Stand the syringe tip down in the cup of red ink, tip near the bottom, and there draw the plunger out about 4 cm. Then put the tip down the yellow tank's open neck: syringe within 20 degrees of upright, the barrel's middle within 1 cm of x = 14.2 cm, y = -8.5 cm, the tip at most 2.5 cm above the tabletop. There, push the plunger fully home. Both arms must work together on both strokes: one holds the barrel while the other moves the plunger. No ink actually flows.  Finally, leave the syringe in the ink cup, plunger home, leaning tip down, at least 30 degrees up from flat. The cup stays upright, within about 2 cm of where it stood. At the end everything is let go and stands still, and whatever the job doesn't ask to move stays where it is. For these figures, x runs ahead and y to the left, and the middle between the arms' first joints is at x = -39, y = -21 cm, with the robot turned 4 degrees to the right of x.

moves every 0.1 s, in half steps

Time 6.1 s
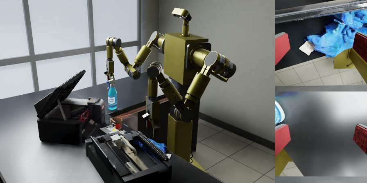C520 R446684791500600496466503594085e483656818 L521687593499600500466500594085e566657597

R501488497500504500500
R504476488499506498500 L499498496
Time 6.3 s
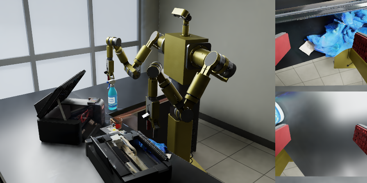C520 R446682791500600497469503595085e482654817 L521687593499600500466500594084e566657597

R503448479497514495488 L499498496
R504424473496522493488e464448454
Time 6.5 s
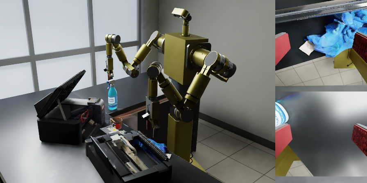C520 R446676790502600497477504597076e479650813 L521687593499600500466500594084e566657597

R505402465496526493480e443422491
R505388465497530492491
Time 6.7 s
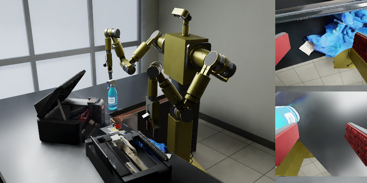C520 R447664786505600494489506599064e473641812 L521687593499600500466500594084e566657597

R505396458497530492486
R505410446496532493491e463416481
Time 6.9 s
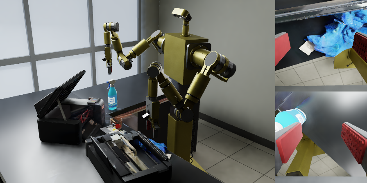C520 R447654782507599493503507600054e468631812 L521687593499600500466500594084e566657597

R510440423497532492489
R515464405496534491495
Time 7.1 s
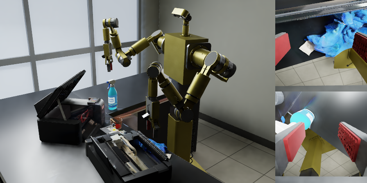C520 R448648774509599491518507598048e466625807 L521687593499600500466500594084e566657597

R522484386496534491492e502472446
R524496375496532491500e503476454
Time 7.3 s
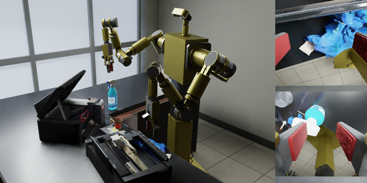C520 R450647762511599488532507594043e467622801 L521687593499600500466500594084e566657597

R523504381498532489494
R523506378498534489500
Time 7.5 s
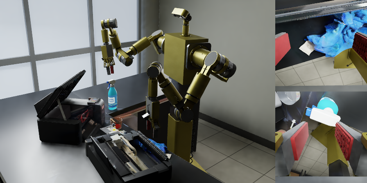C520 R452647749514598486546506589039e468621795 L521687593499600500466500594084e566657597

R523524388496532491494e511496463
R522542398496530491500e509510482
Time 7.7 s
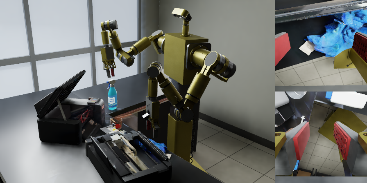C520 R454650737514597482557507582036e469621791 L521687593499600500466500594084e566657597

R517566418499528491500
R520586426499526491500
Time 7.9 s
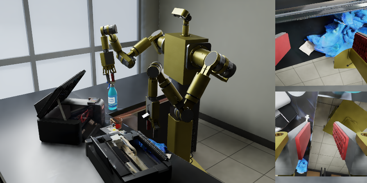C520 R454655731515597481565505576034e470623790 L521687593499600500466500594084e566657597

R519598429499526491500
R520602430497526492500e523554501
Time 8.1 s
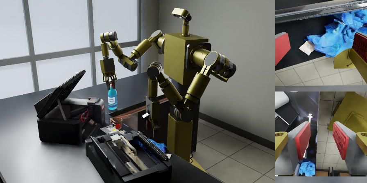C520 R455666723515597479573504568034e473629788 L521687593499600500466500594084e566657597

R521600435497524492500e519548506
R517598443498520494500
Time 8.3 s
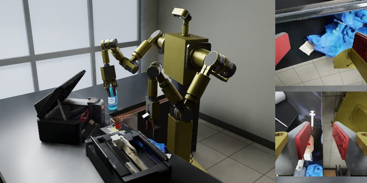C520 R456679715515596476581502559034e476635789 L521687593499600500466500594084e566657597

R520592450498514494500
R521588457499508496500
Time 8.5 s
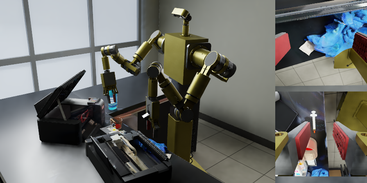C520 R457689710515596475584501554034e478639789 L521687593499600500466500594084e566657597

R518576466e509520506
R516562474e501512512
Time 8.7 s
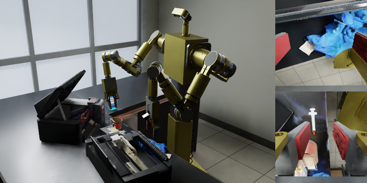C520 R459697707516595474584500554034e479641789 L521687593499600500466500594084e566657597

R510542486
R511524488
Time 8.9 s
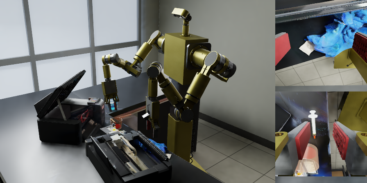C520 R459701706516595475585500553034e479642789 L521687593499600500466500594084e566657597

R509510489
R510502490e496498505
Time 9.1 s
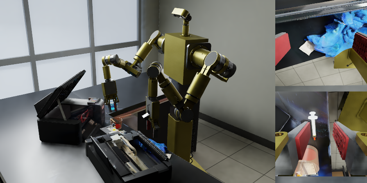C520 R459702706516595475585500553034e480642790 L521687593499600500466500594084e566657597

R509500492e496498505
R505500494
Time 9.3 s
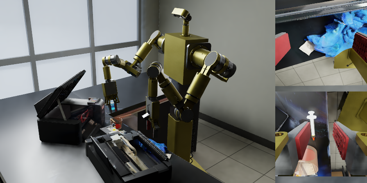C520 R459702706516596475585500553034e479642790 L521687593499600500466500594084e566657597

R507498493
R509498492
R505500494
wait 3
R498504494
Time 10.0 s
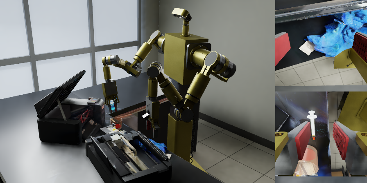C520 R459703705516595475585500553034e479642790 L521687593499600500466500594084e566657597

R498510489
R498520482497500499494
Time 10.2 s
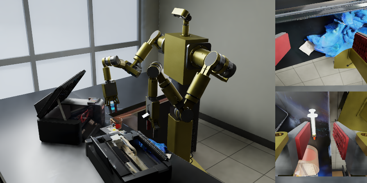C520 R459704704516595474584500553033e479642789 L521687593499600500466500594084e566657597

R498528475497500499494e493488497
R501528480500500500495e492486498
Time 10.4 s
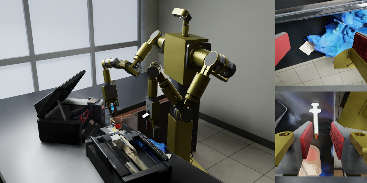C520 R460707701517595473584501554027e479641789 L521687593499600500466500594084e566657597

R502526489
R504526492
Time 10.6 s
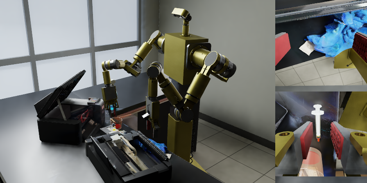C520 R459710700516595473585501553027e479641788 L521687593499600500466500594084e566657597

R504524492
R502516496
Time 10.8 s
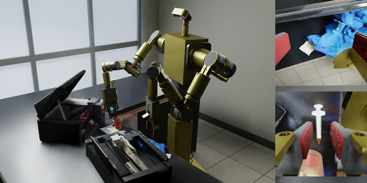C520 R459712699516595473585501553027e479641788 L521687593499600500466500594084e566657597

R503510498e488490508
R502506499e488490508
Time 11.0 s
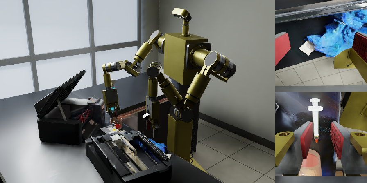C520 R461713698517595473584501554027e479640788 L521687593499600500466500594084e566657597

R498502504
hold
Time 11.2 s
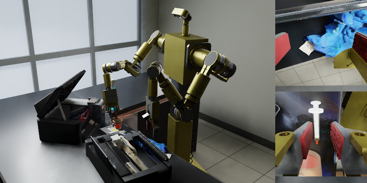C520 R461713698516595473584501554027e478640789 L521687593499600500466500594084e566657597

hold
R498502501
R498504504
R496504505
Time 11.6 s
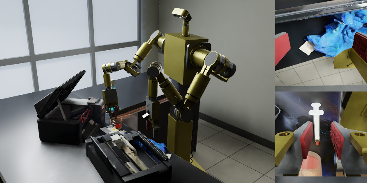C520 R460713699516595474584501554027e478640789 L521687593499600500466500594084e566657597

R495506506
R496506505
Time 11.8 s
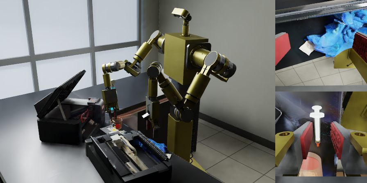C520 R460714699516595473584501554027e478640789 L521687593499600500466500594084e566657597

R499506506
R499504503500500500474
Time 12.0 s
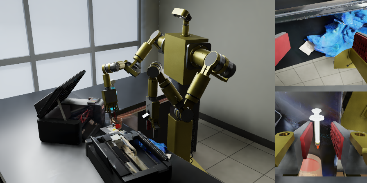C520 R459714700516595474584501554021e478640790 L521687593499600500466500594084e566657597

R498502501500500500474e493494504
R498500501500500500486e493494504
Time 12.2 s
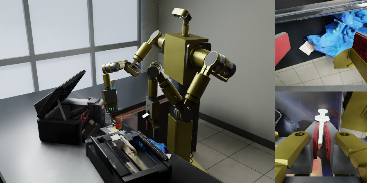C520 R459714699516595473584501554009e478640790 L521687593499600500466500594084e566657597

R499500503500500500493
R500500500500500500493
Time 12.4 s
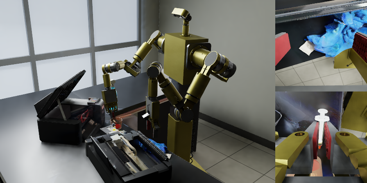C520 R459714700516595473584501554009e478640790 L521687593499600500466500594084e566657597

R500500500500500500493
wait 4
R500494500
R503486501
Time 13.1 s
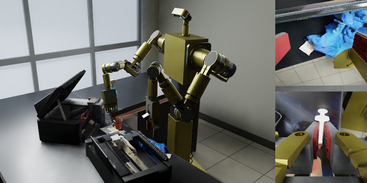C520 R459714700516595473584501554009e477640790 L521687593499600500466500594084e566657597

R508468497501492509493
R511450495501484516493
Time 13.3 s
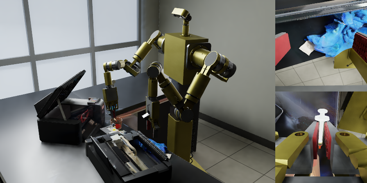C520 R461710700513596475582504557009e477639790 L521687593499600500466500594084e567657597

R512442489499474523493 L496496508e500494490
R512440485499466530493 L492490517e494490492
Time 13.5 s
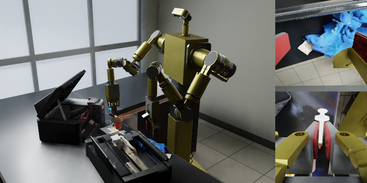C520 R462703698507597475574512566009e476637790 L521686594500600500465500594084e566656597

R508452480501464533493 L486478533500500500490
R504464478501462533493e515506475 L478466549500500500490
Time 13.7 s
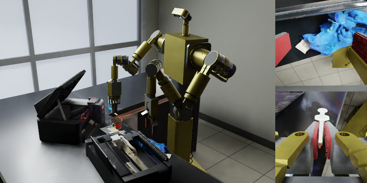C520 R461698697497597476562520576009e476636788 L519683598500600500465500594078e563655598

R504470478499462534493e521518478 L469458562500502500485
R509476474498464533493 L467454569500502500493
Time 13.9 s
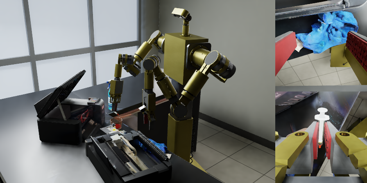C520 R462695694488596475547528584009e478637786 L516679605500600500465500594069e557652603

R506478477501464533493 L462458572501496502489e451464531
R504478478501462533493e520520487 L458462570503490501492e456462525
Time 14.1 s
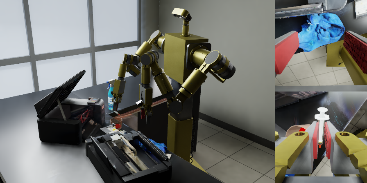C520 R462693692479594473530532590009e479638785 L512674613500600500462500593062e552648607

R503478479501462533493e528532488 L452472564503482498489
R508480476500464532493 L443482565508474497495
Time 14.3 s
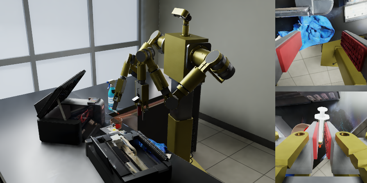C520 R462690689471591470513535593009e481641784 L506672620501600502454498589056e547644611

R506478477501464533493 L437488564509468496491e467460522
R506478477501464533493e560564488 L433490562509462496494e469456511
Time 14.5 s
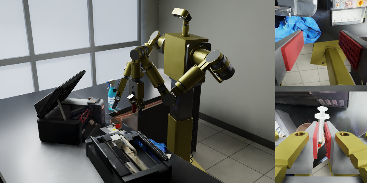C520 R462687687463586466494534594009e485646783 L499671627502600506442496581050e544640614

R509480474500464532493e566570494 L436490558507462496491
R510482476500464532493 L435492561508462494494
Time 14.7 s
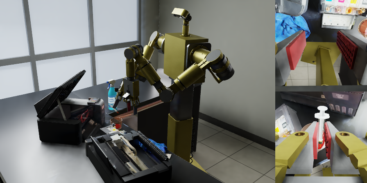C520 R462685684457581461476532592009e492653782 L492670633502600509430495571044e540636617

R510488476500464532493 L435492564509462496491
R509492477500464532493 L436490563509462496494e475450510
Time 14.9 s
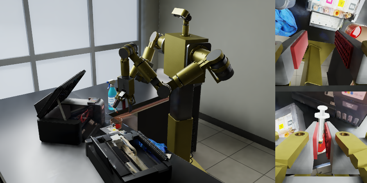C520 R462684682454577456463528588008e496657783 L486670639502599512422494563040e538632621

R508502480500464532493 L440492560509468496493e480448499
R508508480500464532493 L446496552505474497500
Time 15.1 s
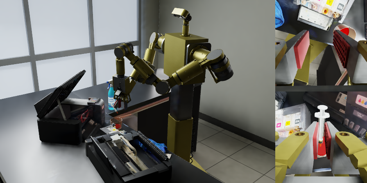C520 R464682679452571448447523581008e503663786 L479669645502599516414493551036e536627620

R508512480500464532493 L457500554503482498500
R506512481501464533493 L467504551502490499500
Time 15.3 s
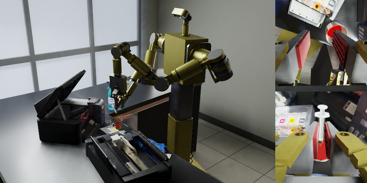C520 R464683675451563440430513570008e508669792 L473669653501598518410493544034e534622624

R508514483503464532493 L473508550e489466502
R505512482503464532493e512524553 L475510548e489462498
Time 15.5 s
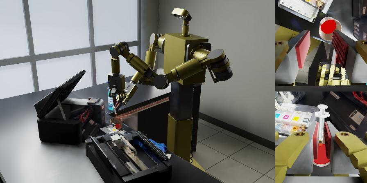C520 R465684673453557433419502559008e509672798 L470670659501598518410493543034e532619625

R504512485500468529493e507518549 L480510535
R504512488500472524493 L482508534
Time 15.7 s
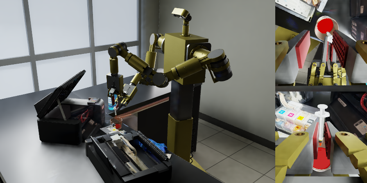C520 R466685671456552427413494548008e509673803 L468671662501598518410493542034e532617627

R500510493502482518493 L488504525
R499506498501490512493e517510510 L494502516e494476492
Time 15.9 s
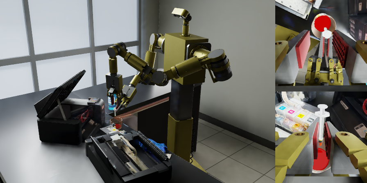C520 R466686671457550425411487543008e508674806 L467672666501598518410493543034e531615628

R501502497499494506493e524512503 L497502509e497480485
R502504499 L499500496
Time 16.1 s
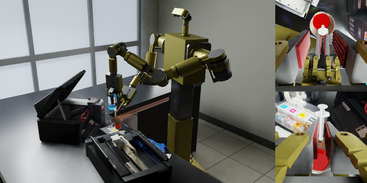C520 R466687670457550424410486542008e510675806 L466672666501598518410493543034e531613627

hold
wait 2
R499502503 L498504501
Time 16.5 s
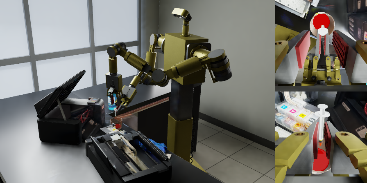C520 R466687670457549424410487542008e510675806 L466672666501598518410493543034e531613627

R498506504 L497508502
R495516503501500497493 L493516504
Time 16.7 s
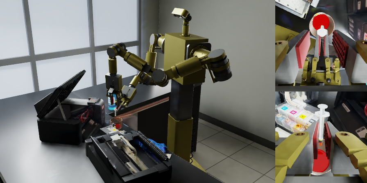C520 R466687670458549424410487542008e510675807 L466673666501598518410493542034e531613627

R493524504 L490524507e497486495
R496532505501500497493e523510509 L492534506e499492491
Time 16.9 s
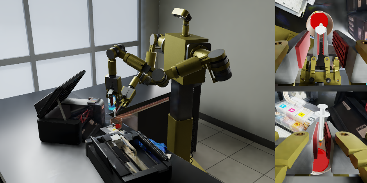C520 R465690671458550424410488541008e511675808 L465676668501598518410493543034e531613626

R499540503e527514508 L494542499
R499542503 L498546501501500497494
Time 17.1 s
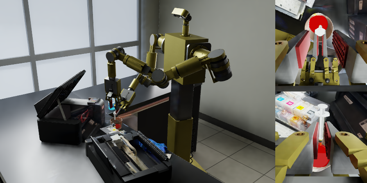C520 R465693671459550424410488541008e513676809 L464679668501598518410493543034e531613626

R499538503 L501548502501500497494
R501530502 L501538502
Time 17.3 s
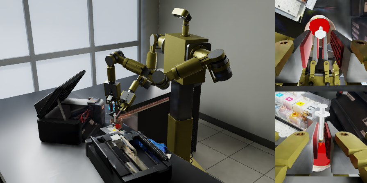C520 R465697671459550424410489541008e515677809 L464685667502598518410494542027e531616626

R500522500 L501530502
R500514500 L501522502e502502484
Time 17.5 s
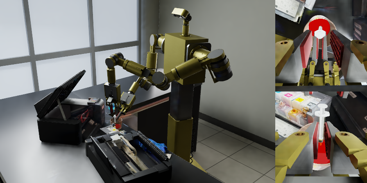C520 R465699671459550424410489541008e515677810 L464688668502598519410494543027e531617626

R500508500 L503518501e500498483
L501512497
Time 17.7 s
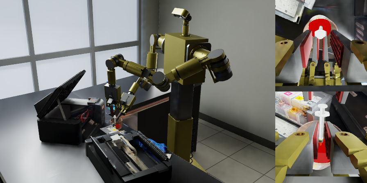C520 R465700671459550424410488541008e516677810 L464690668502598518410494543027e531616625

L500508500
hold
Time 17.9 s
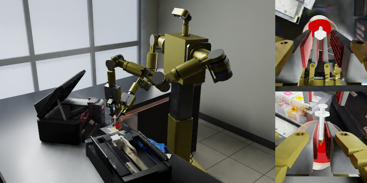C520 R465700671459550424410488541008e516677810 L464690668502598518410494543027e531617625

hold
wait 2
R501504502 L500504500
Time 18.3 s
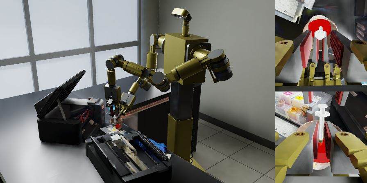C520 R465700671459550424410489541008e516678810 L464691668502598518410494543027e531617625

R500506500 L500508500
R500510500 L501516502
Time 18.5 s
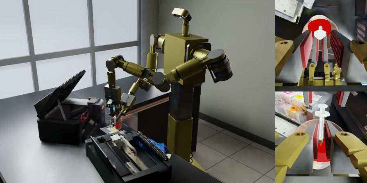C520 R465701671459550424410489541008e516678810 L464692668502598518410494543027e532617625

R500512500 L504522502
R500510500 L504520502500500500493
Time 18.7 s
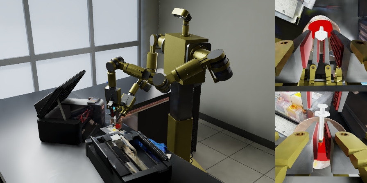C520 R465702671459550424410489541008e516678810 L465694668502598518410494543026e532619625

R498508501 L501518502500500500493
L501512502500500500492e502498492
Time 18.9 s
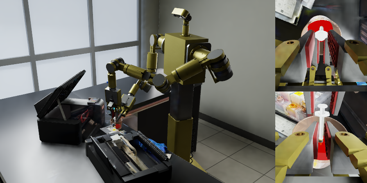C520 R465703671459550424410489541008e517678810 L465696669502598518410494543020e532620624

Re509504499 L500506500e500496490
Re511504498 L499502496500500500488
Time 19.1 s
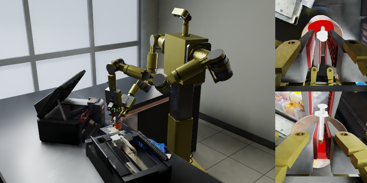C520 R465703671459550424410488541008e517678811 L465697669502598518410494543016e532619624

L500500500500500500489
L500498500500500500495
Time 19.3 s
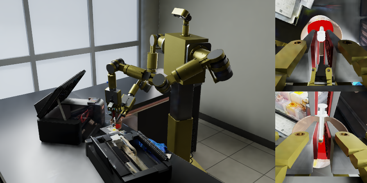C520 R465703671459550424410488541008e518678810 L465697669502598518410494543011e532619624

L499494498
L501486497
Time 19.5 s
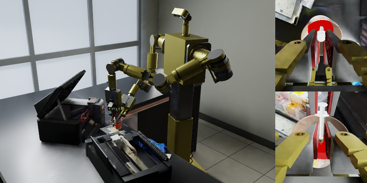C520 R465703671459550424410489541008e518678810 L465696669502598518410494543011e532619624

L501480497
L499478496500500500505
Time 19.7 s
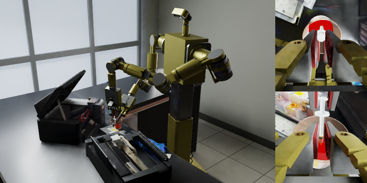C520 R465703671459550424410489541008e518678810 L465694668502598518410494543011e532618623

L499478496
L498478494
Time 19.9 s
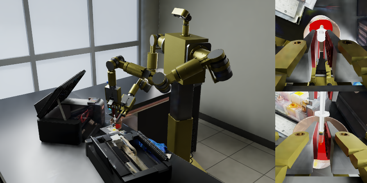C520 R465703671459550424410489541008e518678810 L465691668502598518410494543011e532617623

L499478496
L499478496
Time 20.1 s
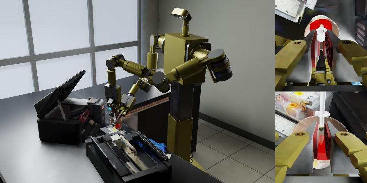C520 R465703671459550424410489541008e518678810 L465689667502598518410494543011e531615623

L499480496
L501486497
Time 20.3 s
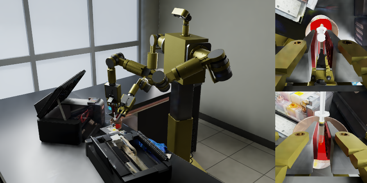C520 R465703671459550424410489541008e518678810 L465687667502598518410494543011e531615622

L501490497
L499494498
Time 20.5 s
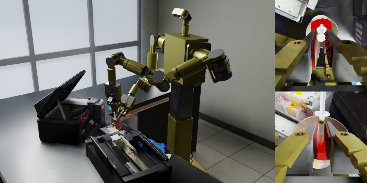C520 R465703671459550424410489541008e518678810 L465686667502598518410494543011e531614622

hold
hold
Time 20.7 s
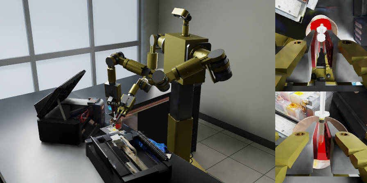C520 R465703671459550424410489541008e518678810 L465686667502598518410494543011e531614622

hold
R502492499 L500492500500500500514
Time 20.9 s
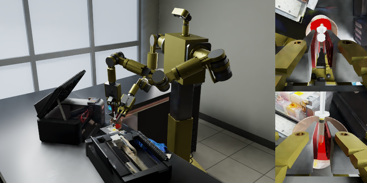C520 R465703671459550424410489541008e518678810 L465686667502598518410494543011e531614622

R502486499 L500486500500500500511
R500470500 L502470499500500500508
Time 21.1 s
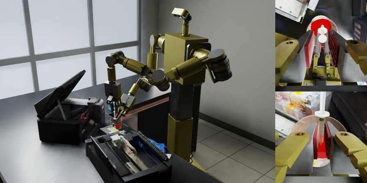C520 R465703671459550424410489542008e518678810 L465685666502598518410494543021e531613622

R500456500 L502454499
R502444492498502501493 L500444493498502501500
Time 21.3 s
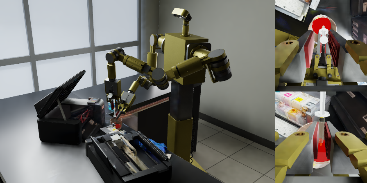C520 R465698672459551424410488541008e516678809 L465680666502598518410494543021e531611622

R504438485 L501438487
R509448470492500498493 L506448477494500502500
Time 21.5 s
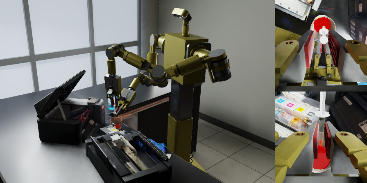C520 R466691669458550424410489542008e515677805 L466672664502599517410495543021e530606621

R511458456487500499493e498494475 L508460466488500501500
R516480445486500500493e515498473 L513478455486500500500
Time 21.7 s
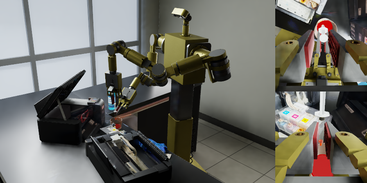C520 R467687664458545421410491543008e516676803 L467668660502599512410497544021e530604620

R520494433481500501493 L517490447483500500500
R522510439484500498493 L517506450483502500500
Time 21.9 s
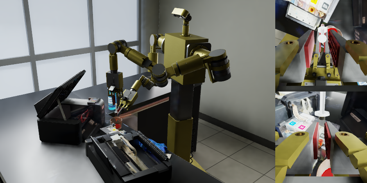C520 R469686656458539418410494543008e520677799 L469668654502600505410500544021e531604618

R517518447489500498493 L513514455486500500500
R510524462493502500493 L511522466493500500500
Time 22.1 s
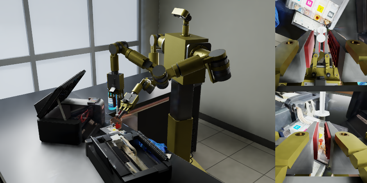C520 R471688651458536417410496544008e524677796 L470670650502600501410502544021e531606616

R506528474 L508528476
R506524484 L504526485e504532499
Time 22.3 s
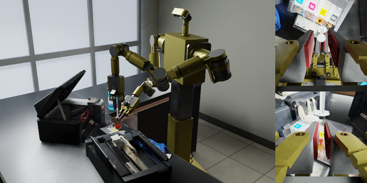C520 R471691649457536417410496544008e526677795 L471672648502600500410502544021e532608614

R504520492 L502520492e503528508
R502512496 L502512499
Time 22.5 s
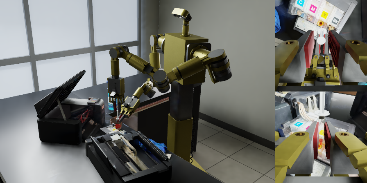C520 R472693648457536417410496544008e528677794 L471675646502600500410502544021e532612615

R499506498 L502506499
hold
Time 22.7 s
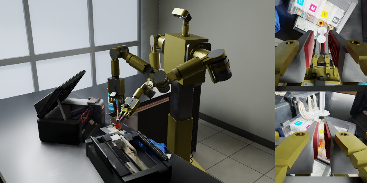C520 R472694648457536417410496544008e528677794 L471675646502600500410502544021e532612615

hold
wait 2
R502502496 L502502499
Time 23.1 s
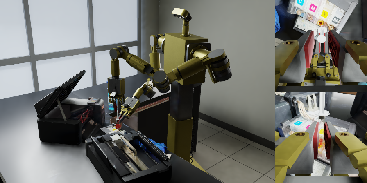C520 R472694648457536417410496544008e528677794 L471675646502600500410502544021e532612615

R505504494 L504502495
R504508495 L504506495
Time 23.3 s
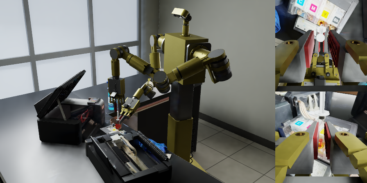C520 R472694647457536417410496544008e528677793 L471675646502600500410502545021e533613614

R504510495 L504508495
R502508496 L502506496
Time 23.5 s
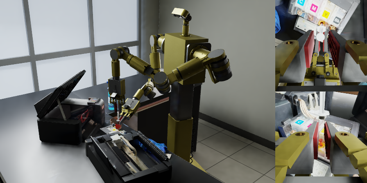C520 R472695647457536417410496544008e529677793 L472676645502600500411502545021e533614614

R499508498 L499508498
R500510500 L500510500
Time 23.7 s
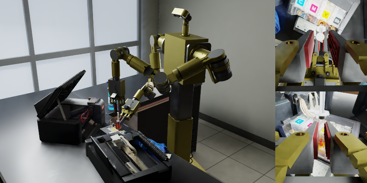C520 R472696646457536417410496544008e529677793 L472677645502600500410502544021e533614614

R500510500 L500508500
R500508500 L500508500
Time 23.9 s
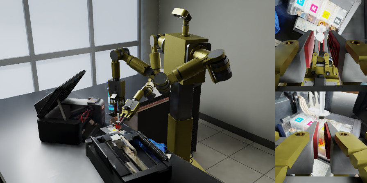C520 R472697646457536417410496544008e530677793 L472678645502600500410502544021e533614614

R500506500e492500506 L500506500
R501506502e490500507 L500506500
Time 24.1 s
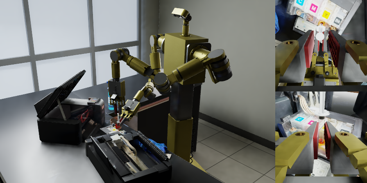C520 R473698646457536417411498545008e530677793 L472678645502600500410502544021e533615614

R500506500 L500506500
R500506500 L502506499
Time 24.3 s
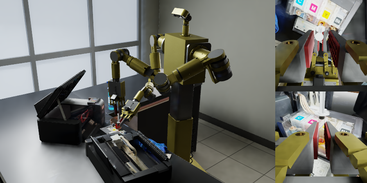C520 R473698646457536417410497544008e529677793 L472679645502600500410502544021e533615614

R500506500 L502506499
R500506500 L500506500
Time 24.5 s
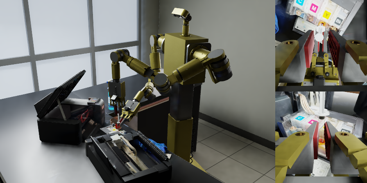C520 R473698646458535417410496544008e529677793 L472680645502600500410502544021e533616613

R498506501 L500504500
R500506500 L500504500
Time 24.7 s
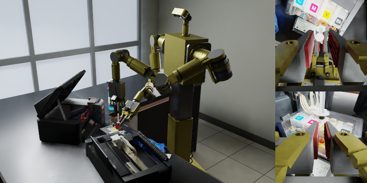C520 R472698646457535417410496544008e529677793 L472680645502600500410502544021e533616613

R500506500 L500504500
R500506500 L500506500
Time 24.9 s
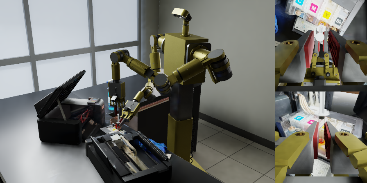C520 R472698646457535417410496544008e529677793 L472680645502600500410502544021e533616613

R500506500 L500506500
R501506502 L499504498
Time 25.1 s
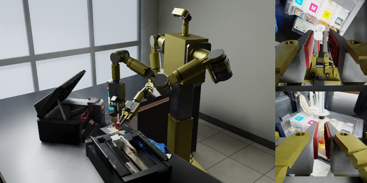C520 R472698646457535416410496544008e530677793 L472681645502600500410502544021e534617613

R499506503 L499504498
R498508501 L500504500
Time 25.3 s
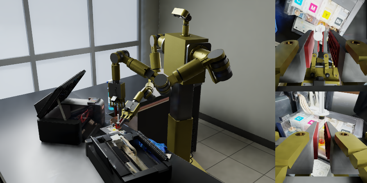C520 R472698646457534416410496544008e530677793 L472681645502600500410502544021e534617613

R500508500 L500504500
R500500500 L500500500
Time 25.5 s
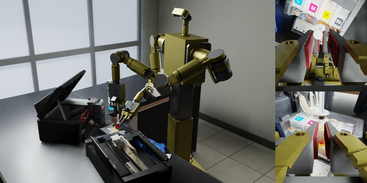C520 R472698645457534416410496544008e530677793 L472682645502600500410502544021e534617613

hold
hold
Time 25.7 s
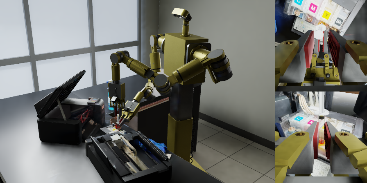C520 R472699646457534416410497544008e530677793 L472682645502600500410502544021e534617613

hold
R500506500497500502493 L501502502498500501500
R499508503494500502493 L502504506494500502500
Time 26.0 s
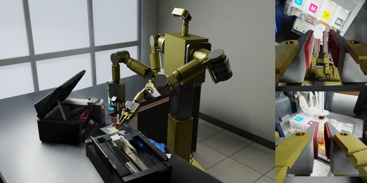C520 R472698645457532416410496544008e531677793 L472682645502600499410502544021e534617614

R502512506493500500493 L502506511491500501500
R502514506489500502493 L503506512489500502500
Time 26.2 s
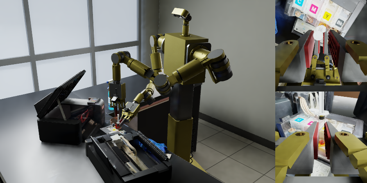C520 R472699646457528414410497544008e535678794 L472683646501600495410503544021e533618615

R501516504491500501493 L504506509491500504500
R501516504496502501493e509502506 L500504507492502503500
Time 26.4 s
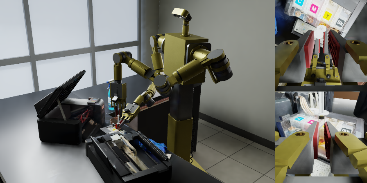C520 R472701646457526414410499544008e539678793 L472683647500600492410503544021e533618616

R501512504e491502508 L501502504e500512517
R501504502 Le501512512
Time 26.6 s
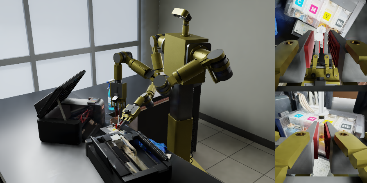C520 R473702647456526414411499545007e538678794 L472683647499599490410504544021e533619618

hold
hold
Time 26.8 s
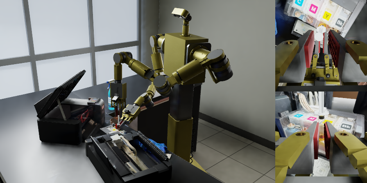C520 R473702647456526414411499545007e538678794 L472684647499600490410504544021e533620618

hold
hold
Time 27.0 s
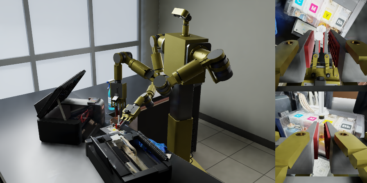C520 R473702647456526414411499545007e538678794 L472684647499600490410504544021e533620618

hold
L502498496
L503496491
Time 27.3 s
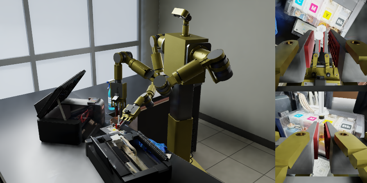C520 R473702647456526414411499545007e538678794 L473683647499600490410504544021e533620618

L501498494500500500486
L499500498500500500486
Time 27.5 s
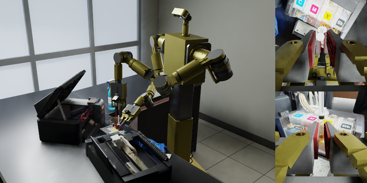C520 R473702647456526414411499545007e538678794 L473683646499600490410504544013e533620617

L500500500500500500492
hold
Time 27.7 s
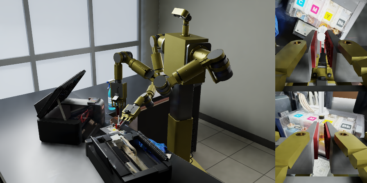C520 R472702647456526414411499545007e538678794 L473683646499600490410504544011e533620617

hold
hold
L500500500500500500505
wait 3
R500500500500500500514
R500500500500500500508
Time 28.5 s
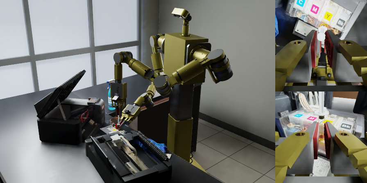C520 R472702647456526414411498545008e538678794 L473683646499600490410504544011e533620617

R499498498500498500506e470500509
R497496495e458498509
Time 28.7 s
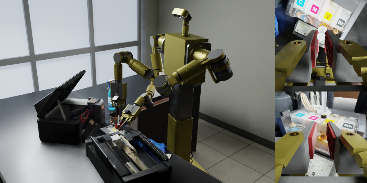C520 R473702646457526413410499544015e535678795 L473683646499600490410504544011e533620617

R494498495502498503500
R496498493
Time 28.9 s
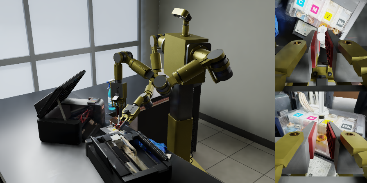C520 R472702646457526414410497544015e532678795 L473683646499600490410504544011e533620617

R498498497501500502486
R500498500500500500486e483498504
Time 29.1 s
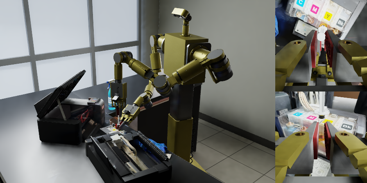C520 R472702646457527414410497544008e532678795 L473683646499600490411504544011e533620617

R500498500500500500493e483498504
R497498499501500502493
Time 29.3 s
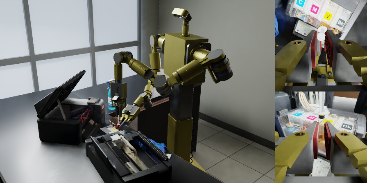C520 R472702646457527414410497544008e530678796 L473683646499600490411504545011e533620617

R500498500500500500493
hold
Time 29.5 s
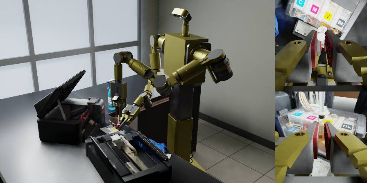C520 R472702646457527414410497544008e530678796 L473683646499600490411504544011e533620617

hold
hold
L500504500
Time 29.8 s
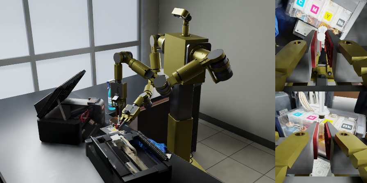C520 R472702646457527414410497544008e530678796 L473683646499600490411504545011e533620617

L499506498
L499512498
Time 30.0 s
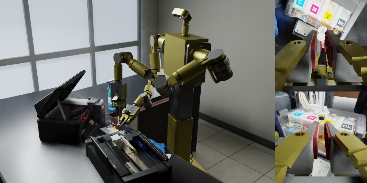C520 R472702646457527414410497544008e530678796 L473684646499600490411504544011e533620617

L500516500
L500516500
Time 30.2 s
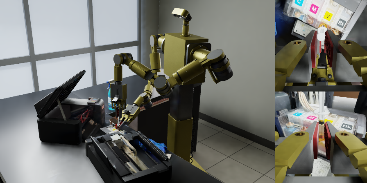C520 R472702646457527414410497544008e530678796 L473686646499600491410504544011e534621617

L499516498
Re487498502 L499516498
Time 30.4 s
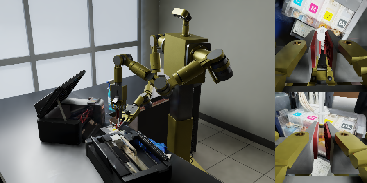C520 R472702646457527414410497544008e529678796 L472687646499600491410504544011e534622617

Re485498503 L500516500
L500518500e504516507
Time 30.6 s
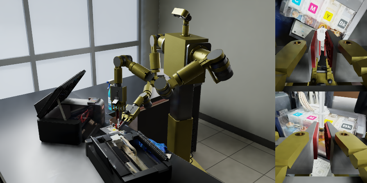C520 R472702646457527414410497544008e528678796 L472689646499600490410504544011e534623617

L499518498e504516507
L500518500
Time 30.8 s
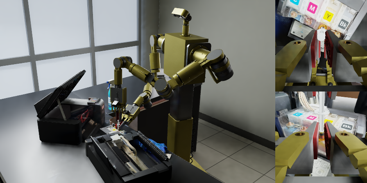C520 R472702646457527414410497544008e528678796 L472691646499600490411504545011e535625618

L500516500
R499500498 L500516500
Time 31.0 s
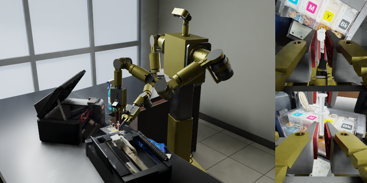C520 R472702646457527414410497544008e528678796 L472693646499600491411504544011e535626618

L500514500
L500500500
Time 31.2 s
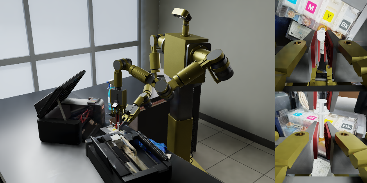C520 R472702646457527414410497544008e528678796 L472694646499600491410504544011e535626618

L500500500
L500504500
hold
L500502500
L500504500
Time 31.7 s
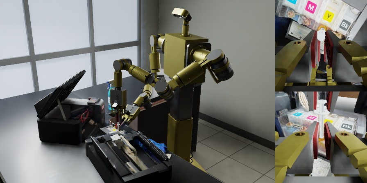C520 R472702646457527414410497544008e528678796 L472694646499600491410504544011e535626618

L500506500
L500508500
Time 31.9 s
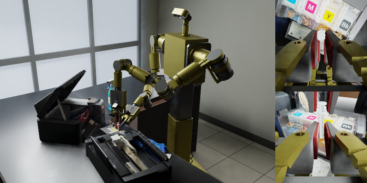C520 R472702646457527414410497544008e528678796 L472694646499600491410504544011e535626618

L500506500
hold
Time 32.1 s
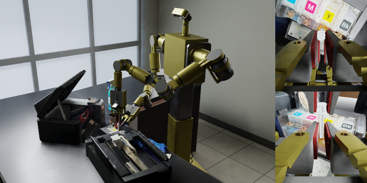C520 R472702646457527414410497544008e528678796 L472695646499600490410504544011e535627618

L500500500
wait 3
L498498501500500500515
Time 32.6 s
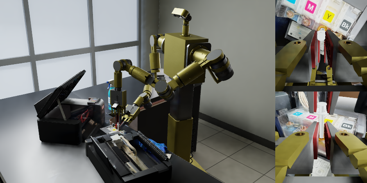C520 R472703646457527414410497544008e528678796 L472695646499600490410504544011e535627618

L500496500500500500515
R499498498502500496493 L499492498502500496511
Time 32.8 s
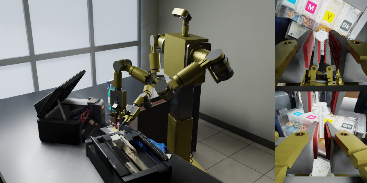C520 R472703646457528414410497544008e527677796 L472695646500600491410504544023e535626618

R499496498505500494493 L497490495505500494500
R499488496505500494493 L495486496505500494500
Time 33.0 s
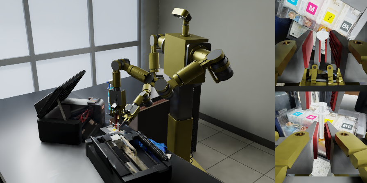C520 R472702646458531415410499544008e524677796 L472694645503600493411506545024e534624618

R499484496504500492493 L495486496505500494500
R499482498 L496484498
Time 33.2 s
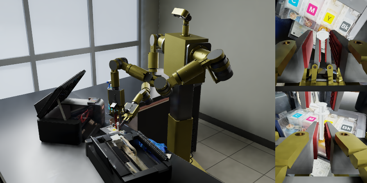C520 R472701645459533415410500544008e521676795 L471692645504600494411506545024e534622619

R499482498e511502498 L500482500
R499482498e519504496 L500482500
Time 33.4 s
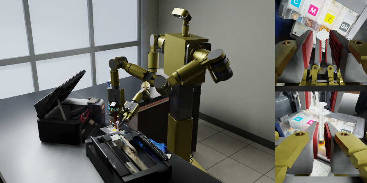C520 R471699645459533415410499543008e521676795 L471690644505600495411507545024e533621619

R500482500 L498484501
R500486500 L498486501
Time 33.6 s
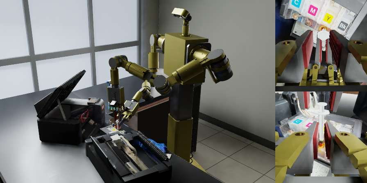C520 R471697645458533415410500544008e522676795 L471689645504600495411506545024e533620619

R500492500 L500490500
R500496500e512502499 L500496500
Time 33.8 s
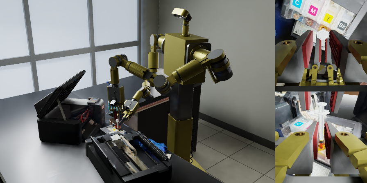C520 R471696645458533415410499544008e522676795 L471688645504600495411506545024e533619619

Re513504498
hold
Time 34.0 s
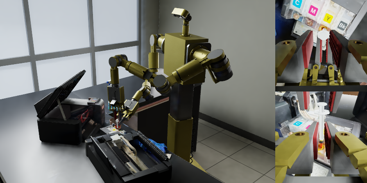C520 R471696645458533415410499544008e522676795 L471688645505600495411506545024e533619619

hold
hold
R500496500 L500490500
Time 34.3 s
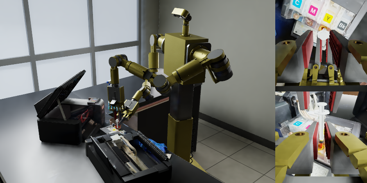C520 R471696645458533415410499544008e522676795 L471687645504600495411506545024e533619619

R500494500 L500480500
R500486500 L499458498500500500508
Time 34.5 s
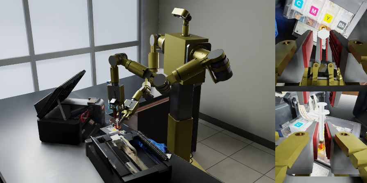C520 R471695645458533415410500544008e522676794 L471684645505600495411507545025e532617619

R500476500 L499440498500500500508
R499470506504500499493e491496497 L505434489500500500513
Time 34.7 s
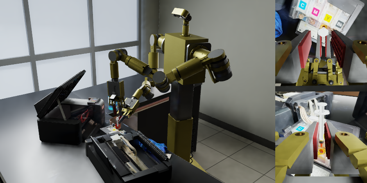C520 R471692646458534416410500544008e521675794 L472678644505600495411507545031e532613619

R497468514509500496493e481492494 L514432481500500500509
R492472527519500489493 L530448470500500500512
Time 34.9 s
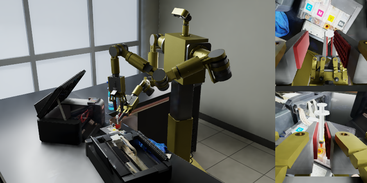C520 R470689648459540418410500545008e517674793 L474671642505600495411507545038e532611617

R488480539530498484493 L545464455500500500508
R485484549536498482493e439458464 L556478443500500500511
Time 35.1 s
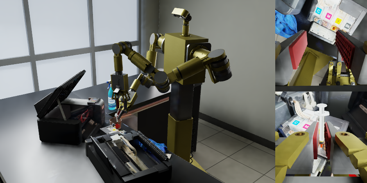C520 R469689654463554425410500544008e510669791 L479667637505600494411507545044e534613611

R482492556540500480493e442446454 L562484438501498502507
R486496553539500479493 L565488436500498500510
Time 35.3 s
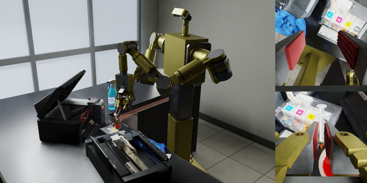C520 R467690661468568435410500544008e503663786 L487665630505600495411507545049e537617604

R482494551541498482493 L565488436500500500507
R486504543533500485493e438430469 L557490445500500500509
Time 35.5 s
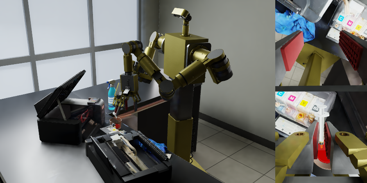C520 R466690666472578444410500544008e499658781 L492664625505600495411507545052e540620600

R489514534524500489493e444444489 L548492453500500500506e525524469
R489536527515500494493 L532494469500500500505e519516478
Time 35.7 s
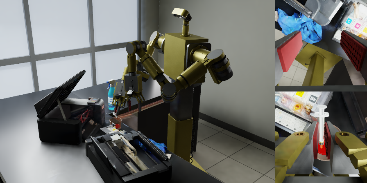C520 R465692669476584452410500544008e493651780 L498663619505600495411507545057e543623595

R497548514 L518498483
R501552512 L509498492
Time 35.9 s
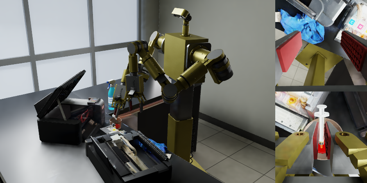C520 R465697671477585453410500544008e493652781 L500662617505600495411507545057e543623594

R503548508e498512518
R502534503e496504512
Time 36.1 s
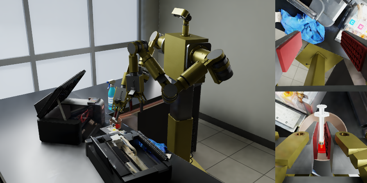C520 R465700671477585453410500544008e493654783 L500662617505600495411507545057e544623594

R499524503 Le504490485
R501514502 Le505488482
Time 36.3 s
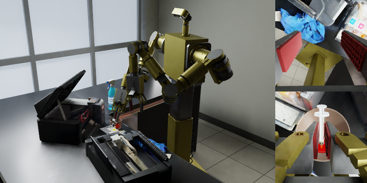C520 R465703672477585453410500544008e493654784 L500663617505600495411507545057e544623593

R501508502
hold
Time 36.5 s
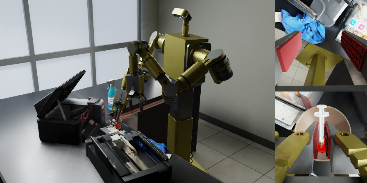C520 R465704672477585453410500544008e493655784 L500663617505600495411507545057e544622592

hold
hold
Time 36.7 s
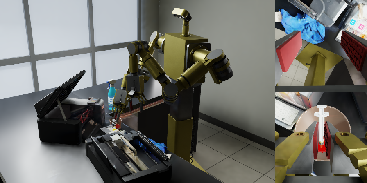C520 R465704672477585453410500544008e493655784 L500663617505600495411507545057e544622592

hold
hold
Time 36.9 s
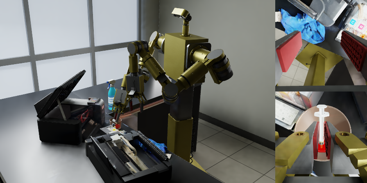C520 R465704672477585453410500544008e493655784 L500663617505600495411507545057e544622592

hold
hold
R500500500502500499514
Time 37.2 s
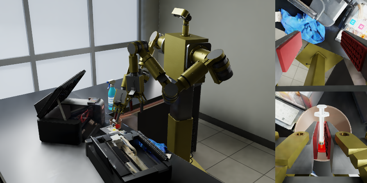C520 R465705672477585453410500544009e493655784 L500663617505600495411507545057e544622592

hold
R501498497500500500511
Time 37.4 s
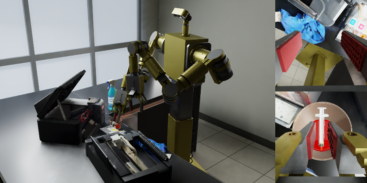C520 R465705672477586454410500544019e493655784 L500663617505600495411507545057e544622592

hold
R502492506
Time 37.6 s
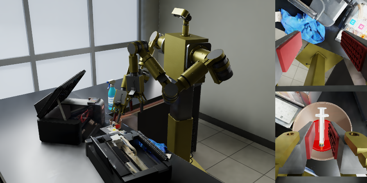C520 R465705672477586454410500544020e493655784 L500663617505600495411507545057e544622592

R504484509
R510466518500500500506
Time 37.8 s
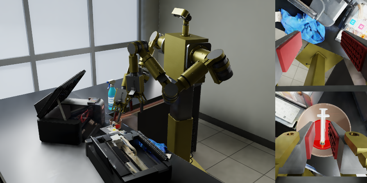C520 R466702673477586454410500544021e493654784 L500663617505600495411507545057e544622592

R514450527500500500506
R515438533500500500519
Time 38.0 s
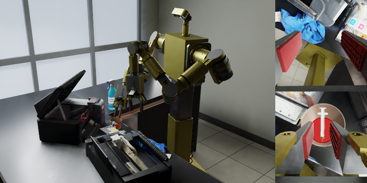C520 R467698676477586454410500544024e492654785 L500663617505600495411507545057e544622592

R519428538500500500516
R514446527498500501516
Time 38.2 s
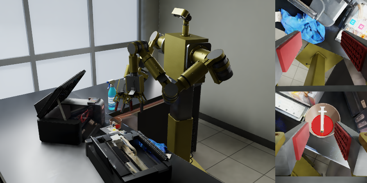C520 R470689681477586454410500544039e490653786 L500663617505600495411507545057e544622592

R508466516498500501508
R504484507500500500505
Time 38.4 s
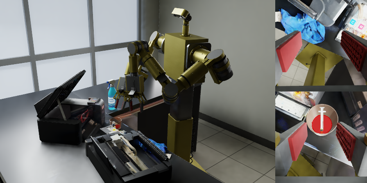C520 R471686682477585453410500544044e490653786 L500663617505600495411507545057e544622592

R502496499
hold
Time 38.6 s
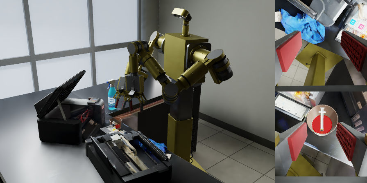C520 R471686682477585453410500544044e490653786 L500663617505600495411507545057e544622592

hold
hold
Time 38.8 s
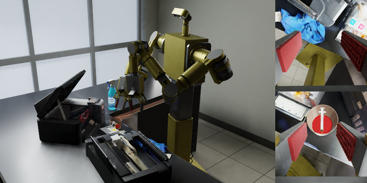C520 R471686682477585453410500544044e490653786 L500663617505600495411507545057e544622592

hold
hold
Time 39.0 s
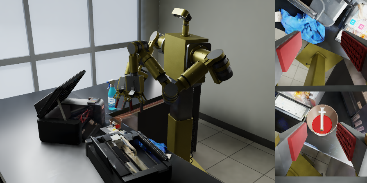C520 R471686682477585453410500544044e490653786 L500663617505600495411507545057e544622592

hold
hold
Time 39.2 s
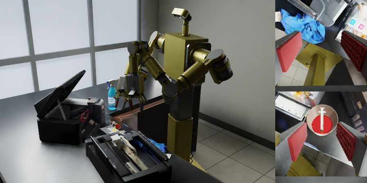C520 R471686682477585453410500544044e490653786 L500663617505600495411507545057e544622592

hold
hold
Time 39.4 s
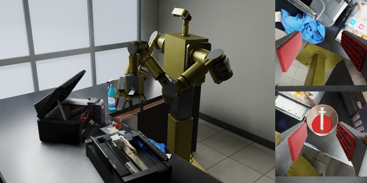C520 R471686682477585453410500544044e490653786 L500663617505600495411507545057e544622592

hold
hold
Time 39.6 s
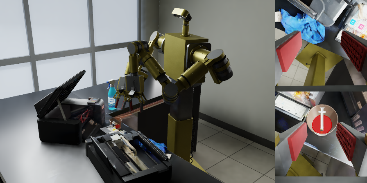C520 R471686682477585453410500544044e490653786 L500663617505600495411507545057e544622592

done
